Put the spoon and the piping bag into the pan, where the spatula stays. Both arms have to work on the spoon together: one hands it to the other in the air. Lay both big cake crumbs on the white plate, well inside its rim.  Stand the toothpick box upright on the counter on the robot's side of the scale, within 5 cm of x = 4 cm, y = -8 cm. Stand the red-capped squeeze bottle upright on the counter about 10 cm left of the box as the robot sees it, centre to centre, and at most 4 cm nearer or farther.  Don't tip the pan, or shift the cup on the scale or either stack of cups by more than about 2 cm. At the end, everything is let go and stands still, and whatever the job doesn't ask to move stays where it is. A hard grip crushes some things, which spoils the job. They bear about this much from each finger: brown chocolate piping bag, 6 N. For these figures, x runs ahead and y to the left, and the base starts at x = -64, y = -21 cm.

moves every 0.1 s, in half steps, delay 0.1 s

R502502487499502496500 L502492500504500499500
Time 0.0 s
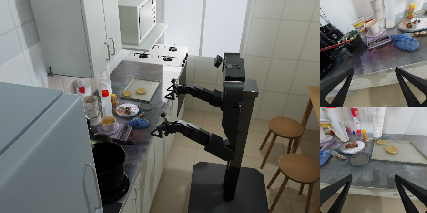C534 R510787713409539517518498598099e627795701 L489788600410540519532531589099e597792555

R500504478497506492500 L504486501508498499500
R501502447493510485484 L508468501518496497488
R500500421490512479484 L513454502526496495488
R497492393486516478474 L516434501534494496480
R495488381483520475484e435504408 L521424502542494494487
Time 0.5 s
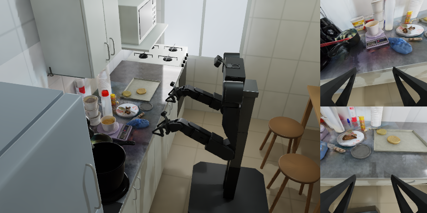C534 R513792702422557527530497595074e622797687 L492783601413543525533513594081e598793557

R494490369479518473475e430496415 L521412502546492496478
R492492377487514472485 L521408502546492498486
R491502396487512476482 L519412503542492498480
R488506433490504488492e460494483 L512444500524494500489e491506530
R494508456494506489495e464498513 L510446500524496500494
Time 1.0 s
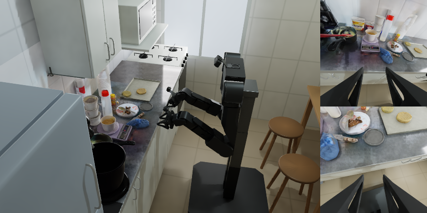C534 R514791678440575527544503590041e610796668 L497767602414539534528479594049e598795565

R494504479504504489500 L512454500526496495494
R493504475503502491500 L510444500525494502494
R492500481e478498514 L509460503517498503494
R492498487e479500530 L506476497508498501500
R488494500504496501500 L502488498
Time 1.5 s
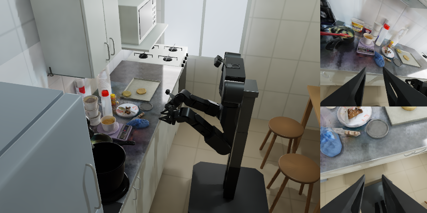C534 R514792671446580527548502588039e606795669 L499759603415535539526463589039e596796570

R496502509 L498486500
R497502505 L500490500
R497502505 L500492500
R497502505 L500492500
L500492500
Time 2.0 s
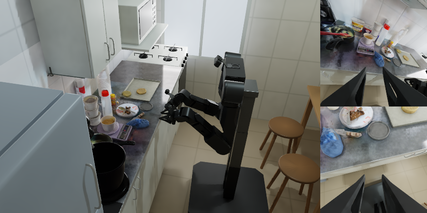C534 R514792672446579528547501588039e604795671 L499759603415535539525463589038e595796570

L500494498
L500496498
hold
B505501500
B509502500
B514504500
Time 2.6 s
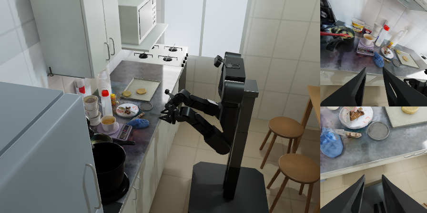C534 R513792672446579528547501588039e603795672 L499758603415535539525462589038e595796571

B518505500
B519506500
B519506500
B519506500
B519506500
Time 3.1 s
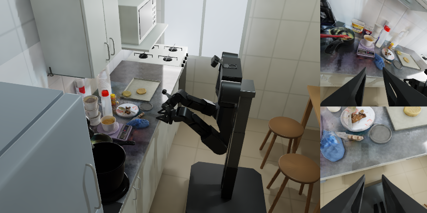C534 R508792672446579528547501588039e598795672 L494758602415534539525462589038e590796570

B519505500
B519505500
B520505500
B520506500
B520506500
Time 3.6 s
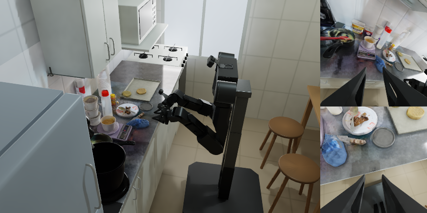C534 R502792671446579528547501588039e592795671 L488758602415534539525462589038e584796570

B519506500
B519506500
B519506500
B519506500
B519506500
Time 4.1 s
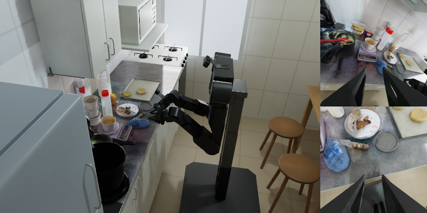C534 R496792671446579528547501588039e586795671 L482758601415534539525462589038e577796569

B519506500
B519505500
B519505500
B519505500
B519506500
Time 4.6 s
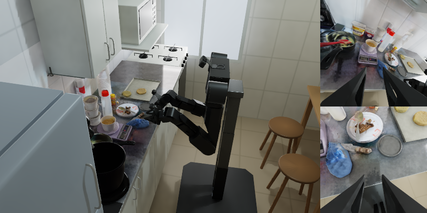C534 R490792670446579528547501588039e580795670 L476758601415534539525462589038e572796569

B519506500
B519506500
B519506500
B519506500
B519506500
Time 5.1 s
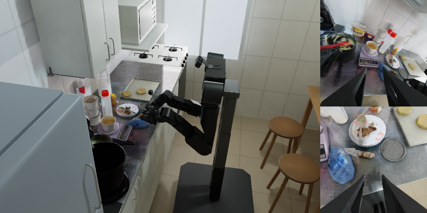C534 R484792670446579528547501588039e575795670 L470758600415534539525462589038e566796569

B519506500
B520505500
B520505500
B520505500
B519506500
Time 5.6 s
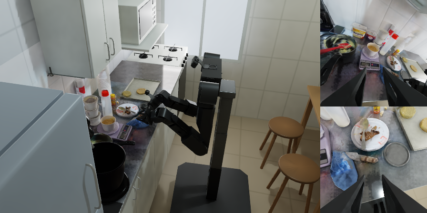C534 R478792670446579528547501588039e569795669 L464758600415534539525462589038e560796568

B519506500
B519506500
B519506500
B519506500
B519506500
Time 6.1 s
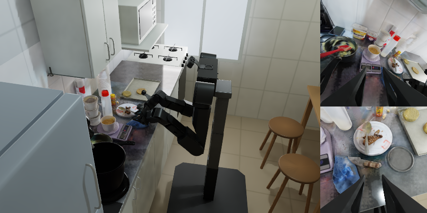C534 R472792669446579528547501588039e563795669 L458758600415534539525462589038e554796568

B519506500
B519506500
B519505500
B519505500
B519505500
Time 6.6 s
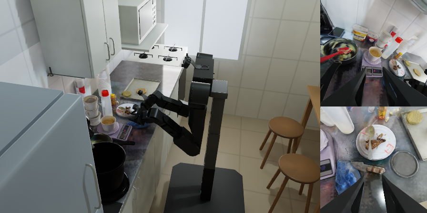C534 R466792669446579528547501588039e557795668 L453758599415534539525462589038e548796567

B519506500
B515505500
B510504500
B506502500
hold
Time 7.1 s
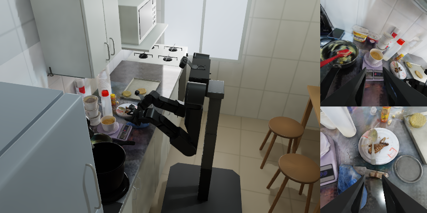C534 R461792668446579528547501588039e552795668 L447758599415534539525462589038e543796567

hold
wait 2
R487512504
R475524511
R462538523502498500500
R453548535e468498561
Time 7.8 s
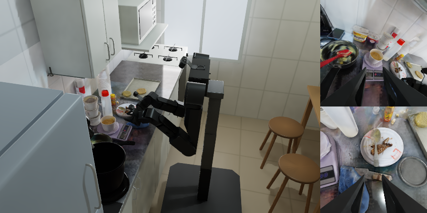C534 R458795667444579526545502589039e550795669 L447758599415534539525462589038e543796567

R464544535504500497500e469498563
R470530528508496497500
R481522508
R485518505
R491510506500502500462e489496520
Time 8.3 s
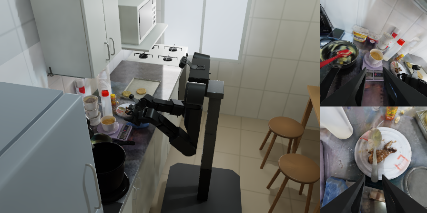C534 R450804672445579526544501590039e545795679 L447758599415534539525462589038e543796567

R495504507500502500462e489498520
R495496507504498501476
R498498500502500502485
R498498500500500502485
R500498500500500500485
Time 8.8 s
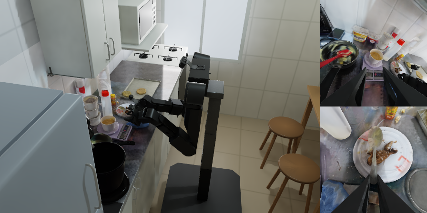C534 R450805673445579526545501589016e544794681 L447758599415534539525462589038e543796567

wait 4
R500480500 L501500504504502499500
R502462500 L499500508508502499500
R506436491486496511490 L499500518515506495500
R509414482471492519490 L497498529521510492500
R519410482456488526490e516502530 L493498538527514491500
R524420486448488530490e527504538 L490496547535518490500
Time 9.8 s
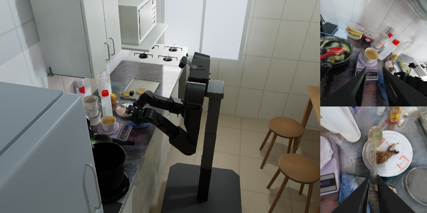C534 R451794669441580511539517590016e544794681 L448757604419532549529451582038e542796570

R523424494451490531490 L491502550538520485500
R527434479446488530490 L489502553540520485500e482500513
R522440476446490528490 L487502553542520484500e481498509
R516442475446490526490e538506505 L492506554538522485500
R506442468444490526490e531504503 L490504559538522485500
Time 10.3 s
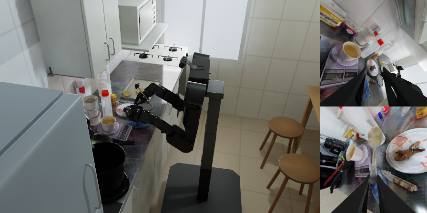C534 R454778661425557467518565574016e551796685 L447756616433519572534422552038e539797575

R504446469450488527490 L491500563542522484500
R501458471447490524490 L489502561540522483500e482498515
R495462462443490521490 L487504553540522483500e484498501
R489464453445488520490e517502470 L492510548530520486500
R486476458448488518490e512500490 L490510545526516487500
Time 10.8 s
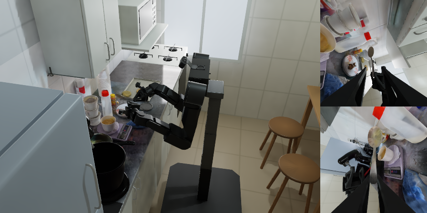C534 R454761651422512439488594533016e557797680 L446755630450496587529405513038e537796581

R492494469465490510490 L495502540523514490500e487498496
R493504475470492505490 L493500528515510493500e484498477
R496502480478494502490e504500513 L499508514502508498500
R496506487486498499490e502500532 L497506507502504500500
R502510489 L499502508e492498479
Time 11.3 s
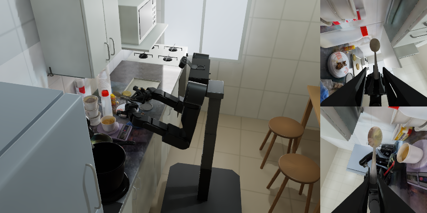C534 R452756644426484434476597504016e557797678 L445755636457486589524403496038e535796581

R500508498 L499502506e492498477
L500506502
L498504498
hold
hold
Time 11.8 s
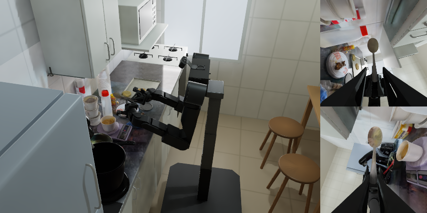C534 R452757644427485433476597504016e557797681 L445756637457485589524403495038e534796580

hold
hold
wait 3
L494498513
L487496529
L480494546
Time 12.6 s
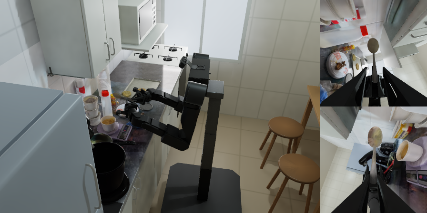C534 R452757644427485433477597504016e557797681 L444755638457486589524403496038e533796579

L476494557e459490508
L481494552e463490497
L490500536
L489502518
L491500520
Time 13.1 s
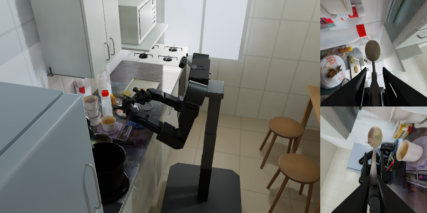C534 R452757644427485433477597504016e557797681 L439754648458485589524403495038e525794580

L495498515500500498462e484496491
L498500511500500498462e490496490
L503502504498502500476
L500502498500500500492
L500502498500500500492
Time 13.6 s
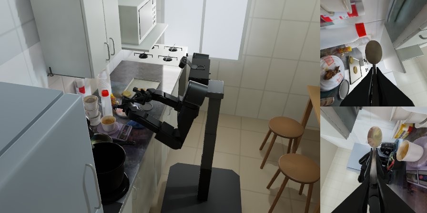C534 R452757644427485433476597504016e557797681 L438753650458485589524403495008e523794579

L500504498500500500492
hold
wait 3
R500500502500500500523
R500500502500500500523
R500500502500500500520
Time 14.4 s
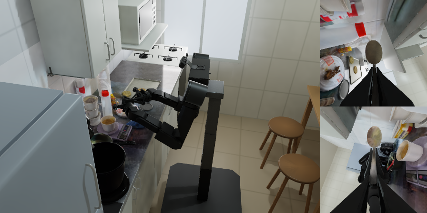C534 R452757644427485433476597504027e557797681 L438754651458485590524403495008e523794579

hold
hold
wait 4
R512502512
R527506524
R545514557507502503500e549498566 L507500484
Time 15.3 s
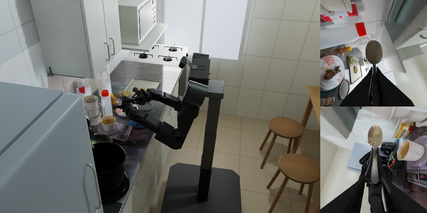C534 R453757644428484433476597502038e558797684 L438754651458485590524403495008e523793578

R556522583515500503500e563494590 L516504467e513502459
R531528614542494507500 L516504430486502499492e504494420
R499520628553490515500 L510514401465504498492
R471516640564490519500 L490490390452506503492
R455526640564492515500 L474480389442508503492
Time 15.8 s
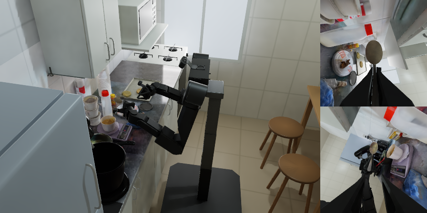C534 R461761665434497425467591526038e564792707 L441758638462501592519402509008e521790564

R446536630563492513500 L458466392434508508492
R438542625563492511500 L461470397434510506492
R424544620563492511510 L465492409435512500492
R417546613565490510510 L457504410435510498492
R412550608563490509513 L447518412432508496492
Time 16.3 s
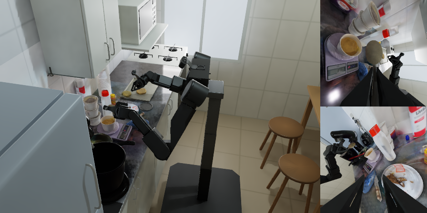C534 R448768693440529425448556564044e550777734 L433754612470550581523421557008e501768535

R406550609560492507508 L441528413432508494492
R406550609558492508512 L437540422434508494492e439372456
R408550606558492508508 L431550423433508492492e441378476
R415552581545496504508 L433558421433508492492
R426554550531498502500 L430558427438504493492
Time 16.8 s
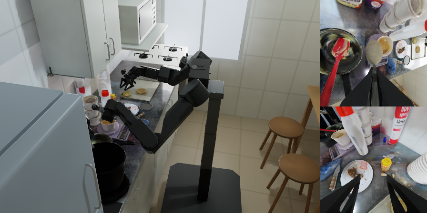C534 R426778715442558443435508576061e529760743 L419762593478588541529465589008e486740524

R452552513514500497500 L446554447450504491492e452436525
R468544479501500494500 L453542466460504493492e454440529
R484524477 L469522477473502497492
R492510489 L481514485484500499492
R496496499 L493508497491502498492
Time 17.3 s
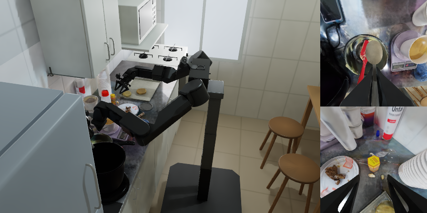C534 R417787718442564450435500576064e519754741 L408772581483598507531498595008e477727528

R496496499 L496502503e491480506
R496498499 L495496505e492482503
R496498499 L498496500
R497498496 L497498496
R497500496
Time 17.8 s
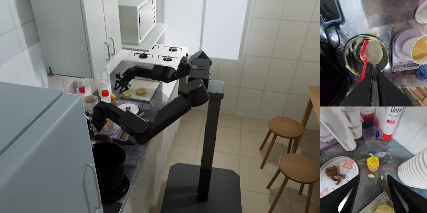C534 R416786718441564450435500576064e519754741 L408773582484598506532499595008e476725529

R499502494
R499500496
hold
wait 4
R490510490 L500514502502500500505
R480522481 L500528502
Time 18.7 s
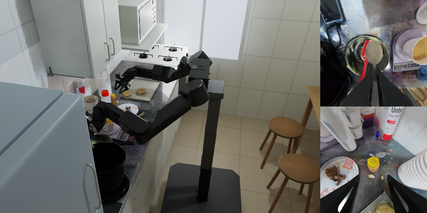C534 R416786718441564450435500576064e518754741 L407773582483598506532500595008e476725530

R470538471 L504556499
R464546468 L510578500e501510504
R471540477 L514592501e498512509
R481532485 L511582496
R487524496 L506560497
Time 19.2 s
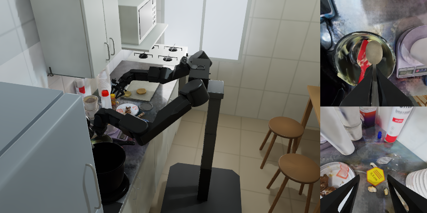C534 R409794710442563449434500575064e511752735 L407785581482598506532500595008e476727530

R489522498 L509552504
R494514499500502498495 L506540511
R498508502500502498495 L506534509
R501504506502502498490 L507532507
R501504506502502498490 L507534505e495502507
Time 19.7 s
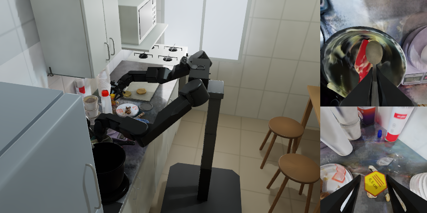C534 R407796709442563449435500576057e508751733 L407793581482598507531499595008e476730531

R501502504500500500490 L507526507500500498514e495500507
R501500504500500500490 L507514505498500498514
R501502506502502498490 L501502506500502500510
R501500504500500500490 L503504504
R500498500498500502490 L503504504
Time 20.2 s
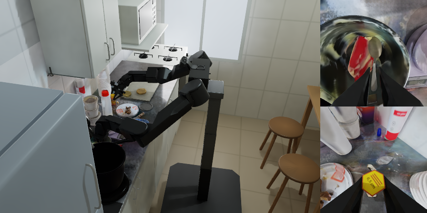C534 R407797709442564450435501576036e508751733 L408797581483598506531499595021e476730532

R501500504500500500490 L503502504
R502500502500500500490 L503502504
R501500504502500500490 L503502504
R500500502500500500495 L503502504
R500500500500500500495 L503502504
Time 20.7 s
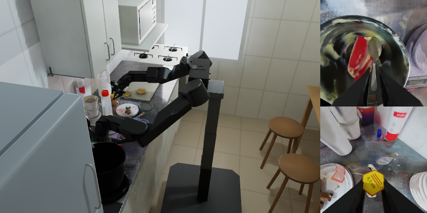C534 R407797709442564449435501576029e508751733 L408797581483598506531499595021e476730532

R500500502500500500495
R500500502500500500505
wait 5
R498480500500500500490 L500496500
R498462502 L498490500
R504428489 L500482498
R509398482499500506490 L500474500
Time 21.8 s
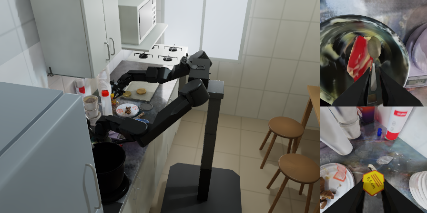C534 R407794709444566450435502576029e509752733 L408797581484599506531499595021e476730532

R545420447500502510490 L496462501
R584466416499504506490 L493456495
R613502384 L494448491
R615494373499498506490 L498444488e503460481
R600470370498500511490e575590446 L501438492501500508500e506456475
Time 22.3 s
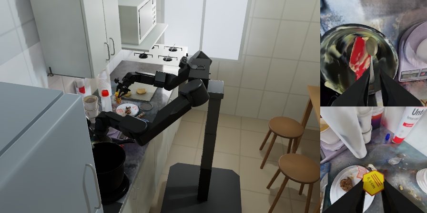C534 R421786696442568454440502580029e523767731 L409790583485599506532499595021e475727531

R592468359496498511490e560584428 L505434493502502512500
R585474354494498509490 L518438497504504513516
R587484364495500507490 L524438500507506515516
R582486359495500505490 L525438504508508519521
R578488349495498505490 L521436506510508521513
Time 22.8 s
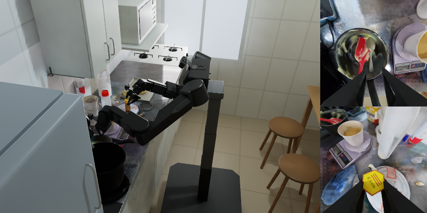C534 R441783668438566459444499583029e536784716 L412778584477597509535500594038e478721525

R574488348494498503490 L523444506508508519516
R575490352494500501490 L523450504507506517510e523476469
R573490354492500501490 L519460503507506515512e520478474
R573492353492498501490e527522406 L518462499504504511508
R564508374494500501490e528514430 L516474497503502508508
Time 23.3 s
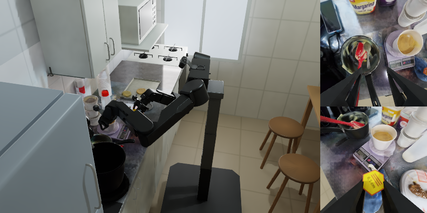C534 R455783635435565461448499585029e543793693 L417767586464592517541499591060e483717519

R556524394 L514476497503502508505
R538548440495498497490 L507480495503500506505
R521566472495498495490 L507484493503500504500
R508562499499500494490e513502524 L501488492
R509548502501502494490e503498528 L500490490
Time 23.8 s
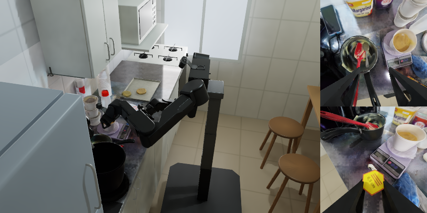C534 R463789618433562458447500585029e548795683 L420765587462590519544500590068e485716517

R511538504 L498490490
R504526501 L498490490
R503518504502500498528 L498490490
R505514505501500496528 L498490490
R505510505502500498520 L499494492
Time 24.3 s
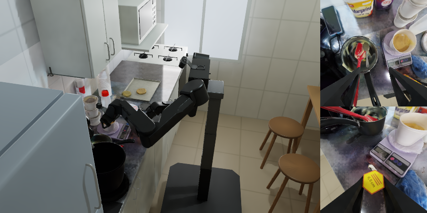C534 R463795617434563459448501585044e549795686 L419764587461590519543500590068e485716517

R505508505 L502496498
R505508505 L500498500
R505508505
R505508505
R502504502
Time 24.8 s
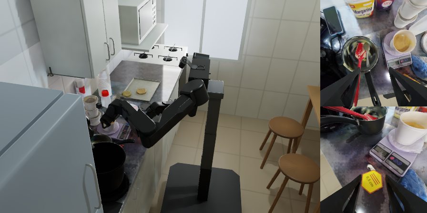C534 R464796618434563459448500585055e549795686 L420764586461590519543499590068e485716516

hold
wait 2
R514490508
R525478514
R543456533
R553436547496500501500
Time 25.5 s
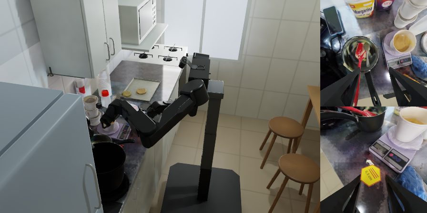C534 R467795620436566461448500585055e551795689 L420764586461590519543499590068e485716516

R542438588496506501500 L504500511500504500500
R526446619498512500500 L506502521500508500500
R512456642502516500500 L513506550500518500500
R509460639500516500500 L520510576500526502500
R503464640500518498500 L531512614500538502500
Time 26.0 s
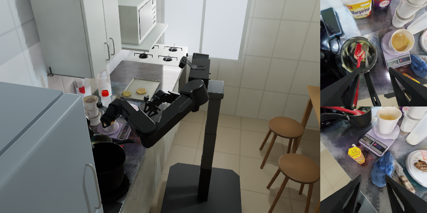C534 R475786644437569464453502588055e558793704 L420764590461590522547499588068e484716518

R501470640503518495500e519460604 L538516629500544500500
R489472642504516497500e511450608 L542518639500546500500
R477470642506514501500 L539514637500546502500e450534574
R459470644506518501500 L536520634500546502500e453536580
R456480636506518497500 L535526634502544500500
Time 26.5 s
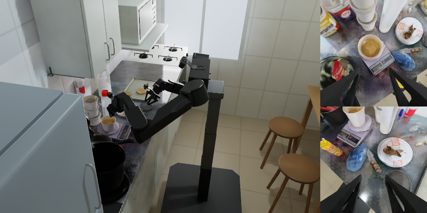C534 R474782677438573473464504593055e563783728 L429766619471589535576500565068e474721531

R446492640505518495493e490436581 L531540626500542500500
R444496640505518495493e488432579 L529544625498542500500
R439498647509518494492 L526558621498544500500
R436498638503518493500 L520566618498542500500e471536607
R433500636503520493495 L513576607496538499500e479538609
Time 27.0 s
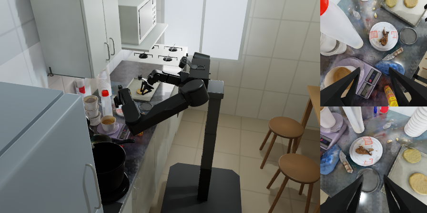C534 R463782708439578482475502597046e561770745 L437773650486587546596500529068e465727552

R432500638503520493500 L513582607498536498500
R438500629501518494495e464452535 L507584584496526499500
R443500622501518494500e463452531 L504582564496516499500
R458502595503512493500 L500570535496506499500
R467506565501510496500 L501558518493500497500
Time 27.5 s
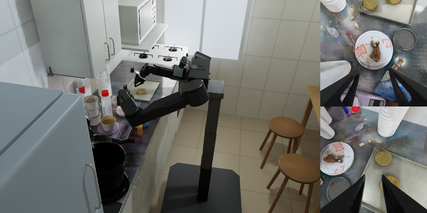C534 R448782740442581493489501599038e553760752 L438789672497587550600500505068e461732574

R480504536 L504534509496502499491
R487498521 L506518509496502501491
R492494510 L507512507496502501494
R495492505 L511512506
R494492501 L509512506
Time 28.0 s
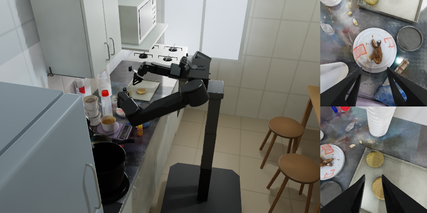C534 R446784744443582494492501600038e550758753 L438792673498587549600500505059e462734577

R494492501 L511512506
R494492501 L509508506
R494492501 L507506503
R496494501 L502504500
hold
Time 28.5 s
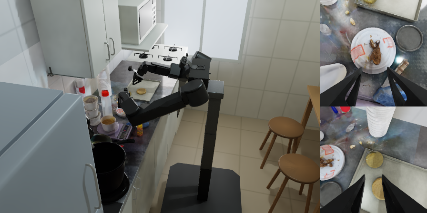C534 R445783744443582494492501600038e550757753 L439793674498588548600500504059e462734579

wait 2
L501516506
L502530512500502500500
L506550519
L504558524500502500500
L501550518
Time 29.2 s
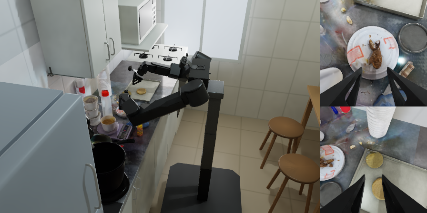C534 R445783744443582494491501600038e550757753 L439800677498588548600501503059e463736582

L500536510
L495522507500500500489
L495518507500500500489
L497512505500500500494
L500504502
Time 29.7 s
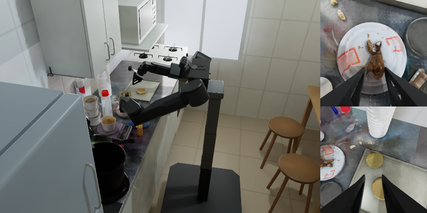C534 R445783744443582494491501600038e550757753 L440807680499588548600500502047e464739587

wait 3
L498498502
L499498504
L499498504500500500492
L501498504500500500492
L500498502500500500495
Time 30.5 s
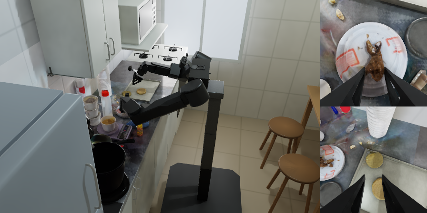C534 R445783744443582494491501600038e550757753 L440808680499588548600500502042e464740588

hold
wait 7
L500482502
L500470500
L500450500
L494432499
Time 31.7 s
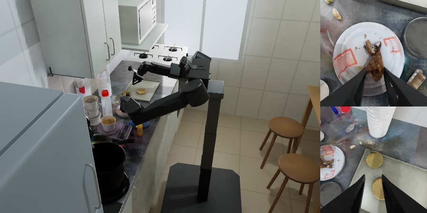C534 R445783744443582494491501600038e550757753 L442807680500589546600499501041e464739588

L485434497
L485448495
L493472495
L493484495
L491488494
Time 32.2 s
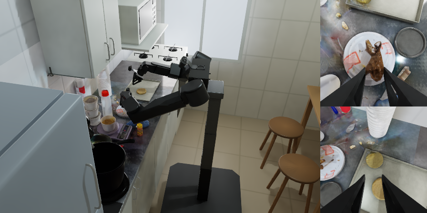C534 R445783744443582494491501600038e550757753 L442798681500589546600500500041e462735586

L489488494
L489488494
L489488494
L491492494
L495496497
hold
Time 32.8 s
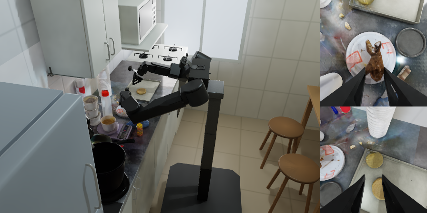C534 R445783744443582494491501600038e550757753 L440797680499588547600500501041e462735585

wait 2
L498490490500496500500
L496482480500492498500
L495468460500486498500
L492460447498480500500
L495440430498474500500
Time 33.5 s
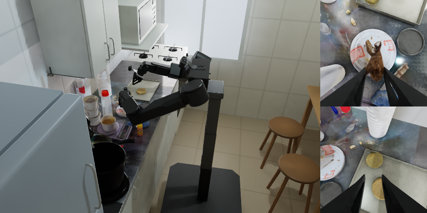C534 R445783744443582494491501600038e550757753 L439793675496589546599499511041e462734579

L500428421498470498500
R488502490 L498422411500470498500
R474508482500498498500e473494497 L493424404500466498500e518492407
R446516459499494496495e440500484 L485438393498464498500e524492408
R426524442499492494495 L480450392500462500500
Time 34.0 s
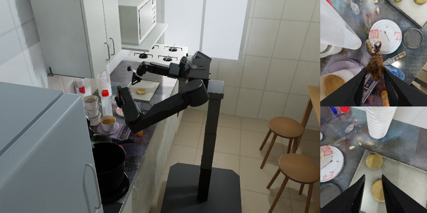C534 R442783744443582495491499600037e546756753 L435776651485591539591497542041e464731558

R402534418497490494494 L474472383496462499500
R393542406495488493500 L468482382495462497500
R403552424497492494500 L462496381497460494500
R421560445497496494500 L460502379497460494500
R456562471497498492500 L459510375495460495500e531478437
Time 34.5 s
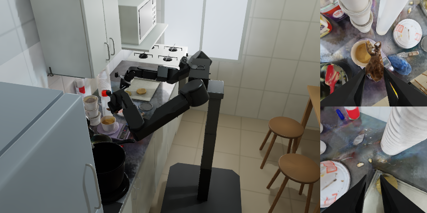C534 R420790729446583491483499599030e525756743 L425768622473592529570498571041e471727538

R474554482497500494500 L457512376495460495500e530474444
R488530490 L453510372493460495500
R493514485 L448508371493458495500
R493502481 L450514381493460497500
R492498479 L452520389495462497500
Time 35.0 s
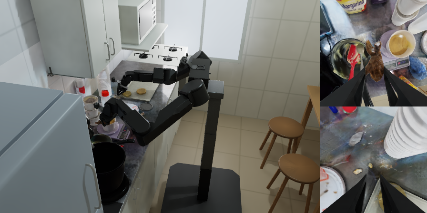C534 R415798728448585491484501599030e518756739 L414770590469594514539499592041e479723525

R494500479 L462542425497476496500
R497502482 L473564454497486496500
R499500492 L490568479497494494500
L499560492497498494500
L499534504
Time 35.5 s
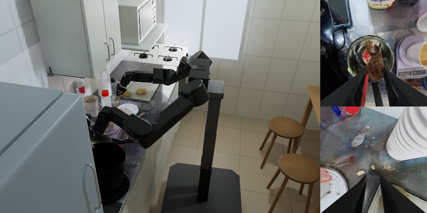C534 R414798726448585490483501599030e518756738 L407776578467594510527500596041e481724523

L501522506
L503518504
L503518504
L503518504
L503518506
L503514506
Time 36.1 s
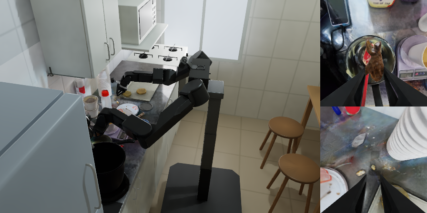C534 R414798725448585490483501599030e518756738 L407778578468594510527499596041e481724523

L503508504
L500504500
L500504498
hold
hold
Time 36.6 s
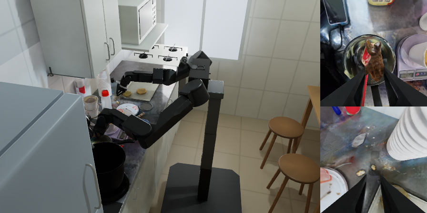C534 R414798725448585490483501599030e517757738 L407780579468594510527500596041e481725524

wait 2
R494512499 L500512502
R487524496 L502524500
R481540495 L504542499
R475542498 L504548499
R478532504 L502540500
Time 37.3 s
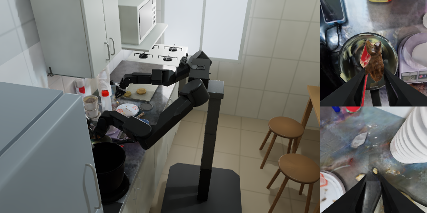C534 R412803723447584489482501598030e515757736 L407785579468594510528500596041e481727524

R487524506 L502530500
R489518508 L498520498
R489516506 L499518496
R491508504502502500490 L500520498
R495502505502502500490 L500520498
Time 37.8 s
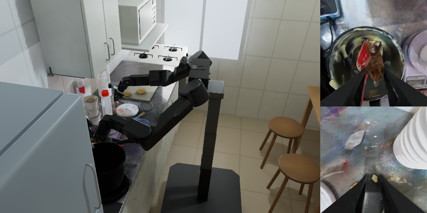C534 R409809723448585490482501598028e511756733 L407792579468594510528500596041e481730526

R499498504500500500485 L500512498500498500512
R499498504500500500491 L500504498500500500512
R499498504500502500495 L500498500500500500508
R499498506
R499498504
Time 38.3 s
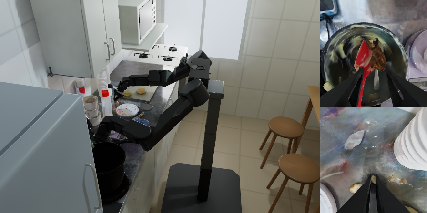C534 R408809723448585490482501598009e511755732 L407794579468594510528500596052e481731526

R499498504
R498498502500500500491
R500498502500500500491
R500498500500500500495
R500498500500500500495
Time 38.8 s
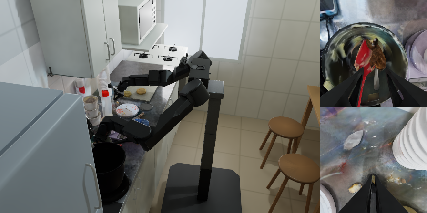C534 R408809724448585491483500599006e510755733 L407794579468594510528500596052e481731526

R500498500500500500495
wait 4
R500482500 L500484498
R500466500 L500468498
R509444480 L498436500
R518432466 L495406497
R543450431499498506495 L503394491
R573490406 L514398489
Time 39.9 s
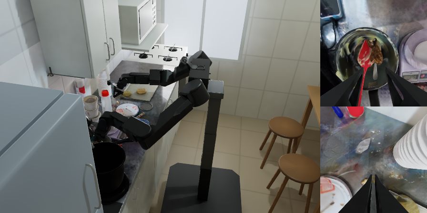C534 R410798718449585491484500599006e513757733 L409784579470595508528500596052e480727525

R587510383498494502495 L520406488
R580502378499494504495 L521410490
R572488377499494504495 L517434493
R571488365497492505495 L513452496
R563508385496492503495 L508476499
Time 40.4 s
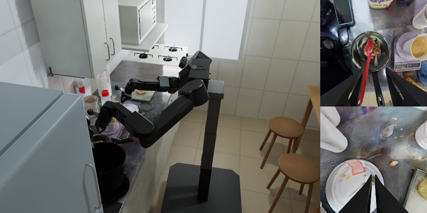C534 R428798696448585493486499599006e524770729 L413766577469595508528501596052e483719519

R555526409496492501495 L502484498e503470491
R530536454 L499488496e501468494
R516538477 L500488488
R509536494 L503498491
R509538496 L503502495
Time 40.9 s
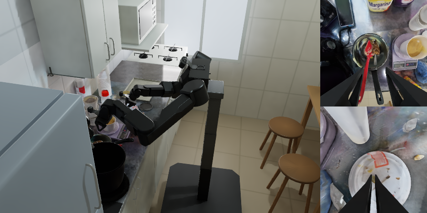C534 R434802682446584490483500598006e528776724 L413763577468594509528500596052e483715518

R511534496499500496516 L501496496
R511526496499500496516 L501498496e501484496
R507516495499500496514 Le500486498
R507516495 L498496498
R507514495 L498496500
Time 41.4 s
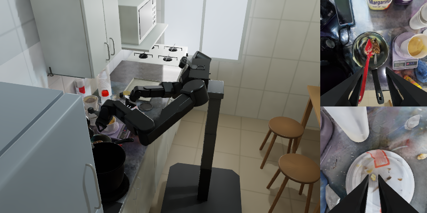C534 R435804682446584490483500598021e529777723 L414764577469595509528500596052e483713518

R507514495
R508512497
R506510499
R502504500
R500482500
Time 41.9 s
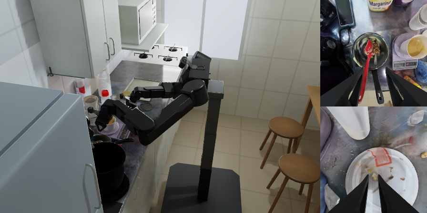C534 R436806682448585490483501598021e529777723 L413763577468594509528500596052e483713518

R500462500
R490434510501512504500
R477410520501524508500
R463418529498538511500e458480493 Le498482500
R456440536498548511500e454482484 Le498480500
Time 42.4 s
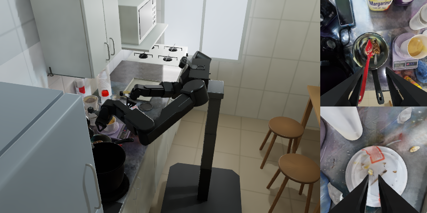C534 R435798686449586500501501600021e526776721 L414764577469594510528499596052e483713518

R461470546501550504506 L499498496
R464488539498550500506
R466492547498554500505
R463488555500556502500
R461486554500556500500
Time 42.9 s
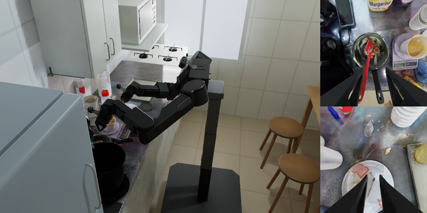C534 R429795697452585522542500591027e517774715 L413763577468594509528500596052e483711518

R461488552498554500500
R462498551498548500505 Le498484500
R465508553498544500505 Le498482500
R475522541500526498500 L497494496
R481526528498510498500 L498494498
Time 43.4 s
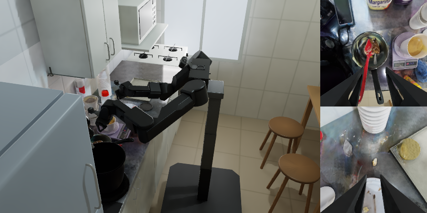C534 R421795708464584540575500567032e507770706 L414764577469595509528500596052e483709518

R491518516
R496502509e493490507
R496492501
R493486507
R492484512
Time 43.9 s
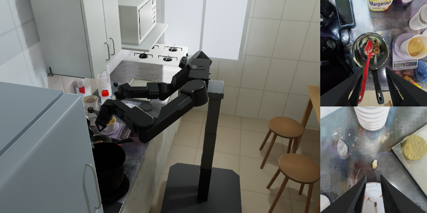C534 R420800709467586539576500565032e505769705 L413763577468594509528500596052e483709518

R492484512
R494486509
R497492507
R501498506
R501500506
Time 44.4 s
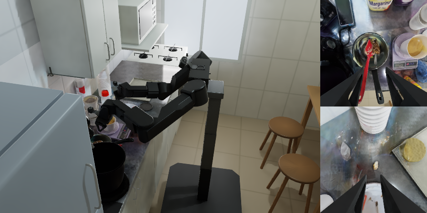C534 R419798709465585539576501565032e504768705 L414763577468594509528500596052e483709518

R501500506
R501500504
hold
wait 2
R496510509500504500500
R493522518500508500500
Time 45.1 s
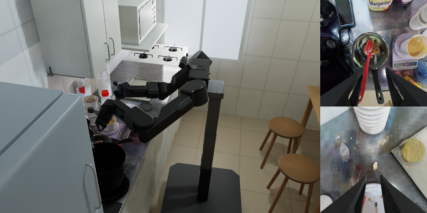C534 R418798710465585540576501565032e504768705 L414763577469594509528500596052e483709518

R490538522499512496500
R489546518497514496500
R488540502495508497500
R492532489495502495500
R494526491
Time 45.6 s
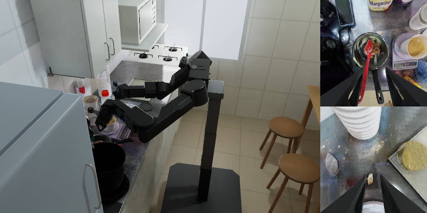C534 R416805718469584544582500557032e502767704 L414763577469594509528500596052e483709518

R492524491
R495516485498498498489
R496510480496498499489
R496504478498498500494
R496504478
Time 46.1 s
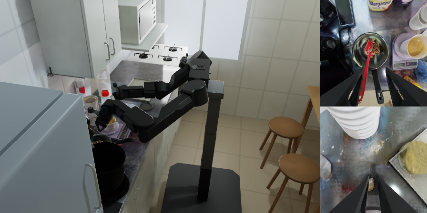C534 R416808720470584544582499557020e501766703 L414763577469594509528500596052e483709518

R498504476
R498504478
R499504484498498498490
R501504494498500498491
R500502500500500500495
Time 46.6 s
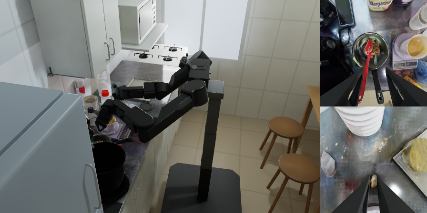C534 R415808718469585543582500558013e501766702 L414763577469594509528500596052e483709518

hold
hold
hold
R500502498500500500490
R500500500500500500490
R502500500500500500493
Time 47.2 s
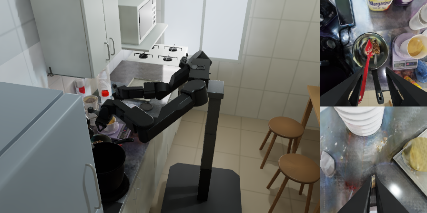C534 R415809717470585543582500557008e501766701 L414763577469594509528500596052e483709518

R500500500500500500493
R500500500500500500493
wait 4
R500484500
R500470500
R507446493502494502494
R511426484503486506494
R536442461506470509494
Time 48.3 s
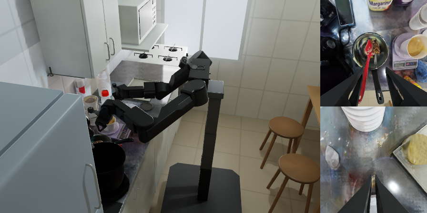C534 R416803713471587540580500560007e502767702 L414763577469594509528500596052e483709518

R568480437505460505494
R584506414502454502494
R580496413503454504494
R554494440503464508494
R537508459501474508494
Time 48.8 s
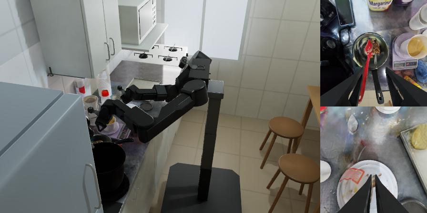C534 R432799694456585528555501584007e516776709 L414763577469594509528500596052e483709518

R523528482500488502494
R518536499
R507530507
R505526505e504498509
R509524504501500496516e502496510
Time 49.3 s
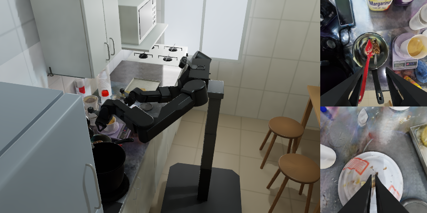C534 R434804691452584525550503587007e521779710 L414763577469594509528500596052e483709518

R508514509503498495516
R505506515504500497514
R503504516
R502504514
R504504513
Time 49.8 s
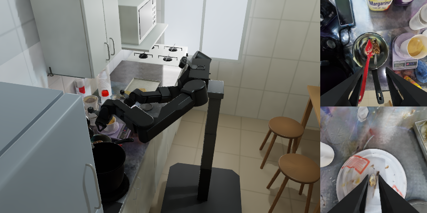C534 R435805690453585525550502587022e521779710 L414763577469594509528500596052e483709518

R504504511
R501502506
hold
R500490500501496504500
R502480500499490508500
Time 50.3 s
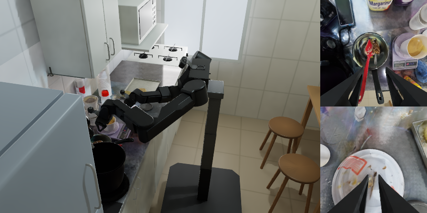C534 R435806692454585526550500587022e522779712 L414763577469594509528500596052e483709518

R504458499501480518500
R508442497501474526500
R506430487500466533500
R498420478500462536500
R488418470501462538525
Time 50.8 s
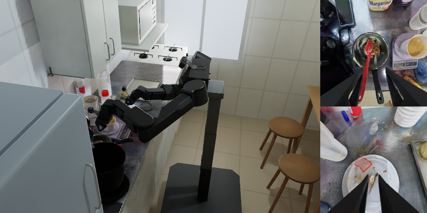C534 R434794690432572513525506597022e528779719 L414763577469594509528500596052e483709518

R481424461501462538525
R475434452500462536535
R473440450502462536523
R472442454502464534532
R470444457502466532521
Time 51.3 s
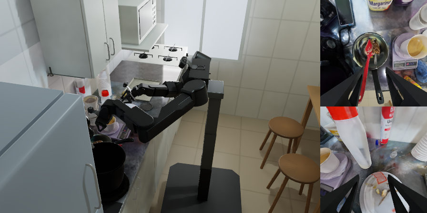C534 R428781678414549488490507599071e531777725 L414763577469594509528500596052e483709518

R470446469503474528522
R473460476504480522512
R485480486502486512510
R489490496501492506500
R492492501
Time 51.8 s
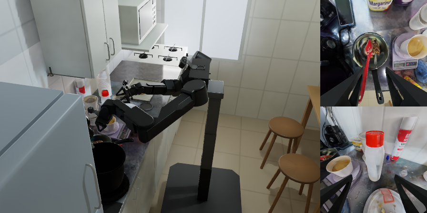C534 R424771670410532470469501595099e529774727 L414763577469594509528500596052e483709518

R494492501
R498492500
R498492500
R496492501
R498492500
R498492500
R498496500
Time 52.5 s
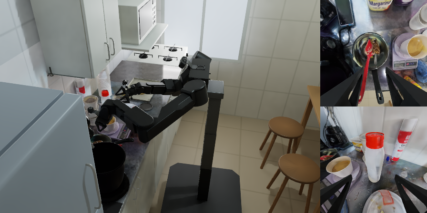C534 R423771670410531470469501595100e528774728 L414763577469594509528500596052e483709518

hold
hold
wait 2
R487504496
R474508492
R451516486
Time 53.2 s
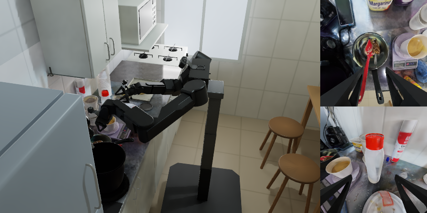C534 R422771671410531470469500595100e527773727 L414763577469594509528500596052e483709518

R437524477
R435526467
R442526472
R458524481
R471518483
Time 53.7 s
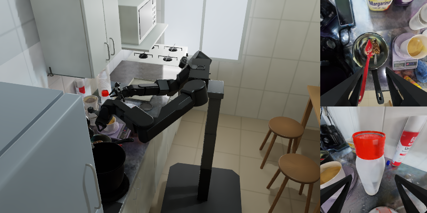C534 R407775669409531471469499595100e518770722 L414763577469594509528500596052e483709518

R480512479
R482510477
R488504480498500500494
R495502483498500500494
R499500482498498500488
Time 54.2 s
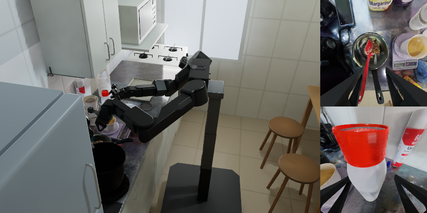C534 R404777668409531471470500595095e515769720 L414763577469594509528500596052e483709518

R501502484498498498488
R499502484498500498488
R499500484498500500488
R499500486498498500488
R501502496500500500488
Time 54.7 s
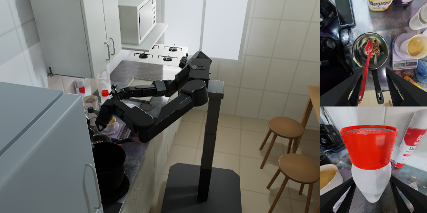C534 R404777666409531471469501595071e514770719 L414763577469594509528500596052e483709518

R500504502500500500488
R502502500500500500488
R502502500500500498488
R500500500500500500494
R500500500500500500494
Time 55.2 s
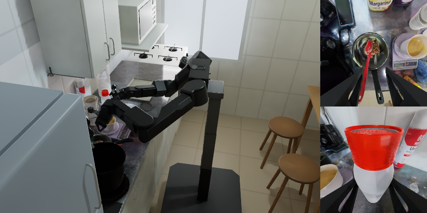C534 R404777666409530470469501595063e514770719 L414763577469594509528500596052e483709518

R500500500500500500494
R500500500500500500504
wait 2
R500482498
R500466498
R505434493
R510404488
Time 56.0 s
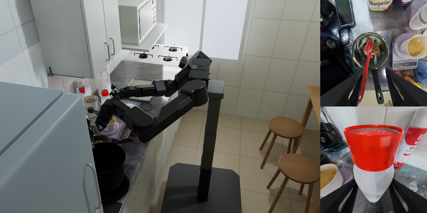C534 R405776666411536472470501595063e514770719 L414763577469594509528500596052e483709518

R549396465498492511500
R586408448496486513500
R618446430497482509500
R627484437501484504500
R618492420501482504500e550544483
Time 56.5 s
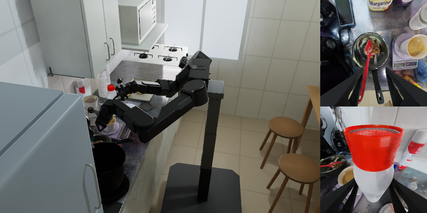C534 R420761655412532465464502593063e517772718 L414763577469594509528500596052e483709518

R607482406499482504500e534540465
R577482385496482503500
R558478358495478505500
R545484356496480503500
R542490362496482503500
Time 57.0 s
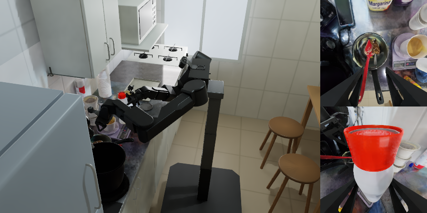C534 R438761631417532455452500588063e521780708 L413763577469594509528500596052e483709518

R554500370498484500500
R566508380500486498500e505522418
R579518388498484498500
R583520396498484498500
R561542430500490498500
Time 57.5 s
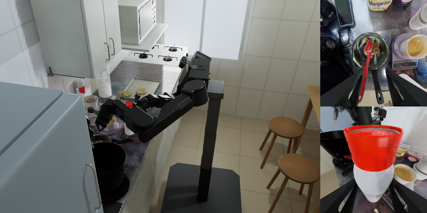C534 R453761602422530445442500581063e520784690 L413763577469594509528500596052e483709518

R543558456498494498500
R522566486
R513560496e515506516
R505538503e501500518
R503534508
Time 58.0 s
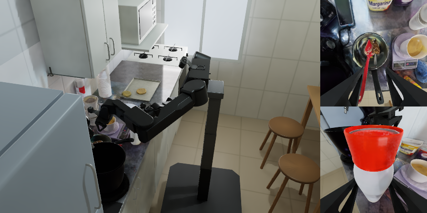C534 R461771593425529441439502579063e526788685 L413763577469594509528500596052e483709518

R498524511
R499526506
R501522506502500498538
R501518508504500497538
R503512508502498498527
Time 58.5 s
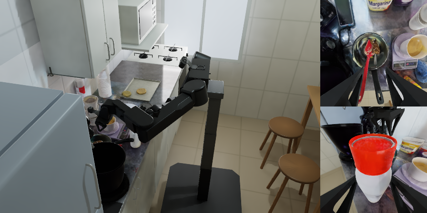C534 R460774593424529441439501579083e527788686 L413763577469594509528500596052e483709518

R503512508502498500507
R502512510
R502512510
R501506506
hold
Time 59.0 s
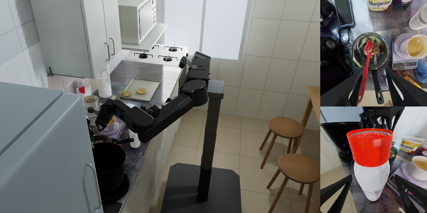C534 R460776594425530441439501579099e527788688 L413763577469594509528500596052e483709518

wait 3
R512492508
R523486516
R544470531
R560458540
R567452543
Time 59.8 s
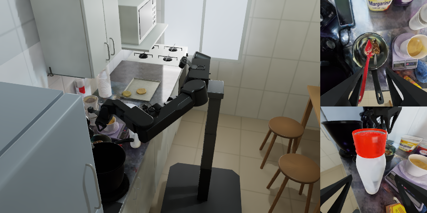C534 R465774598425532442439500579099e529788691 L413763577469594509528500596052e483709518

R562452542
R548460530
R534470520
R518484509
R509492504
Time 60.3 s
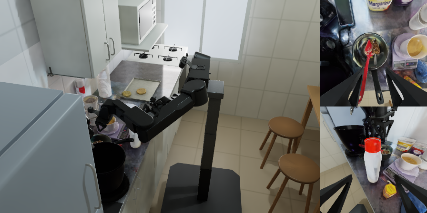C534 R476766606425530441438500579099e534790697 L413763577469594509528500596052e483709518

R504498501
R504498501
R504498501
hold
hold
hold
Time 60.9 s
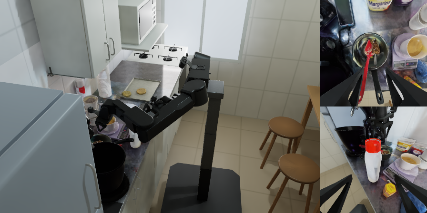C534 R476766606425530441438500579099e535790697 L413763577469594509528500596052e483709518

hold
hold
hold
hold
hold
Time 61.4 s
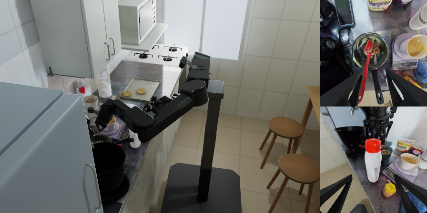C534 R476766606425530441438500579099e535790697 L413763577469594509528500596052e483709518

hold
hold
hold
hold
hold
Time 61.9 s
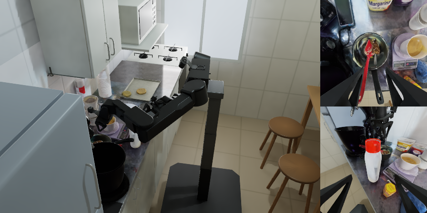C534 R476766606425530441438500579099e535790697 L413763577469594509528500596052e483709518

done
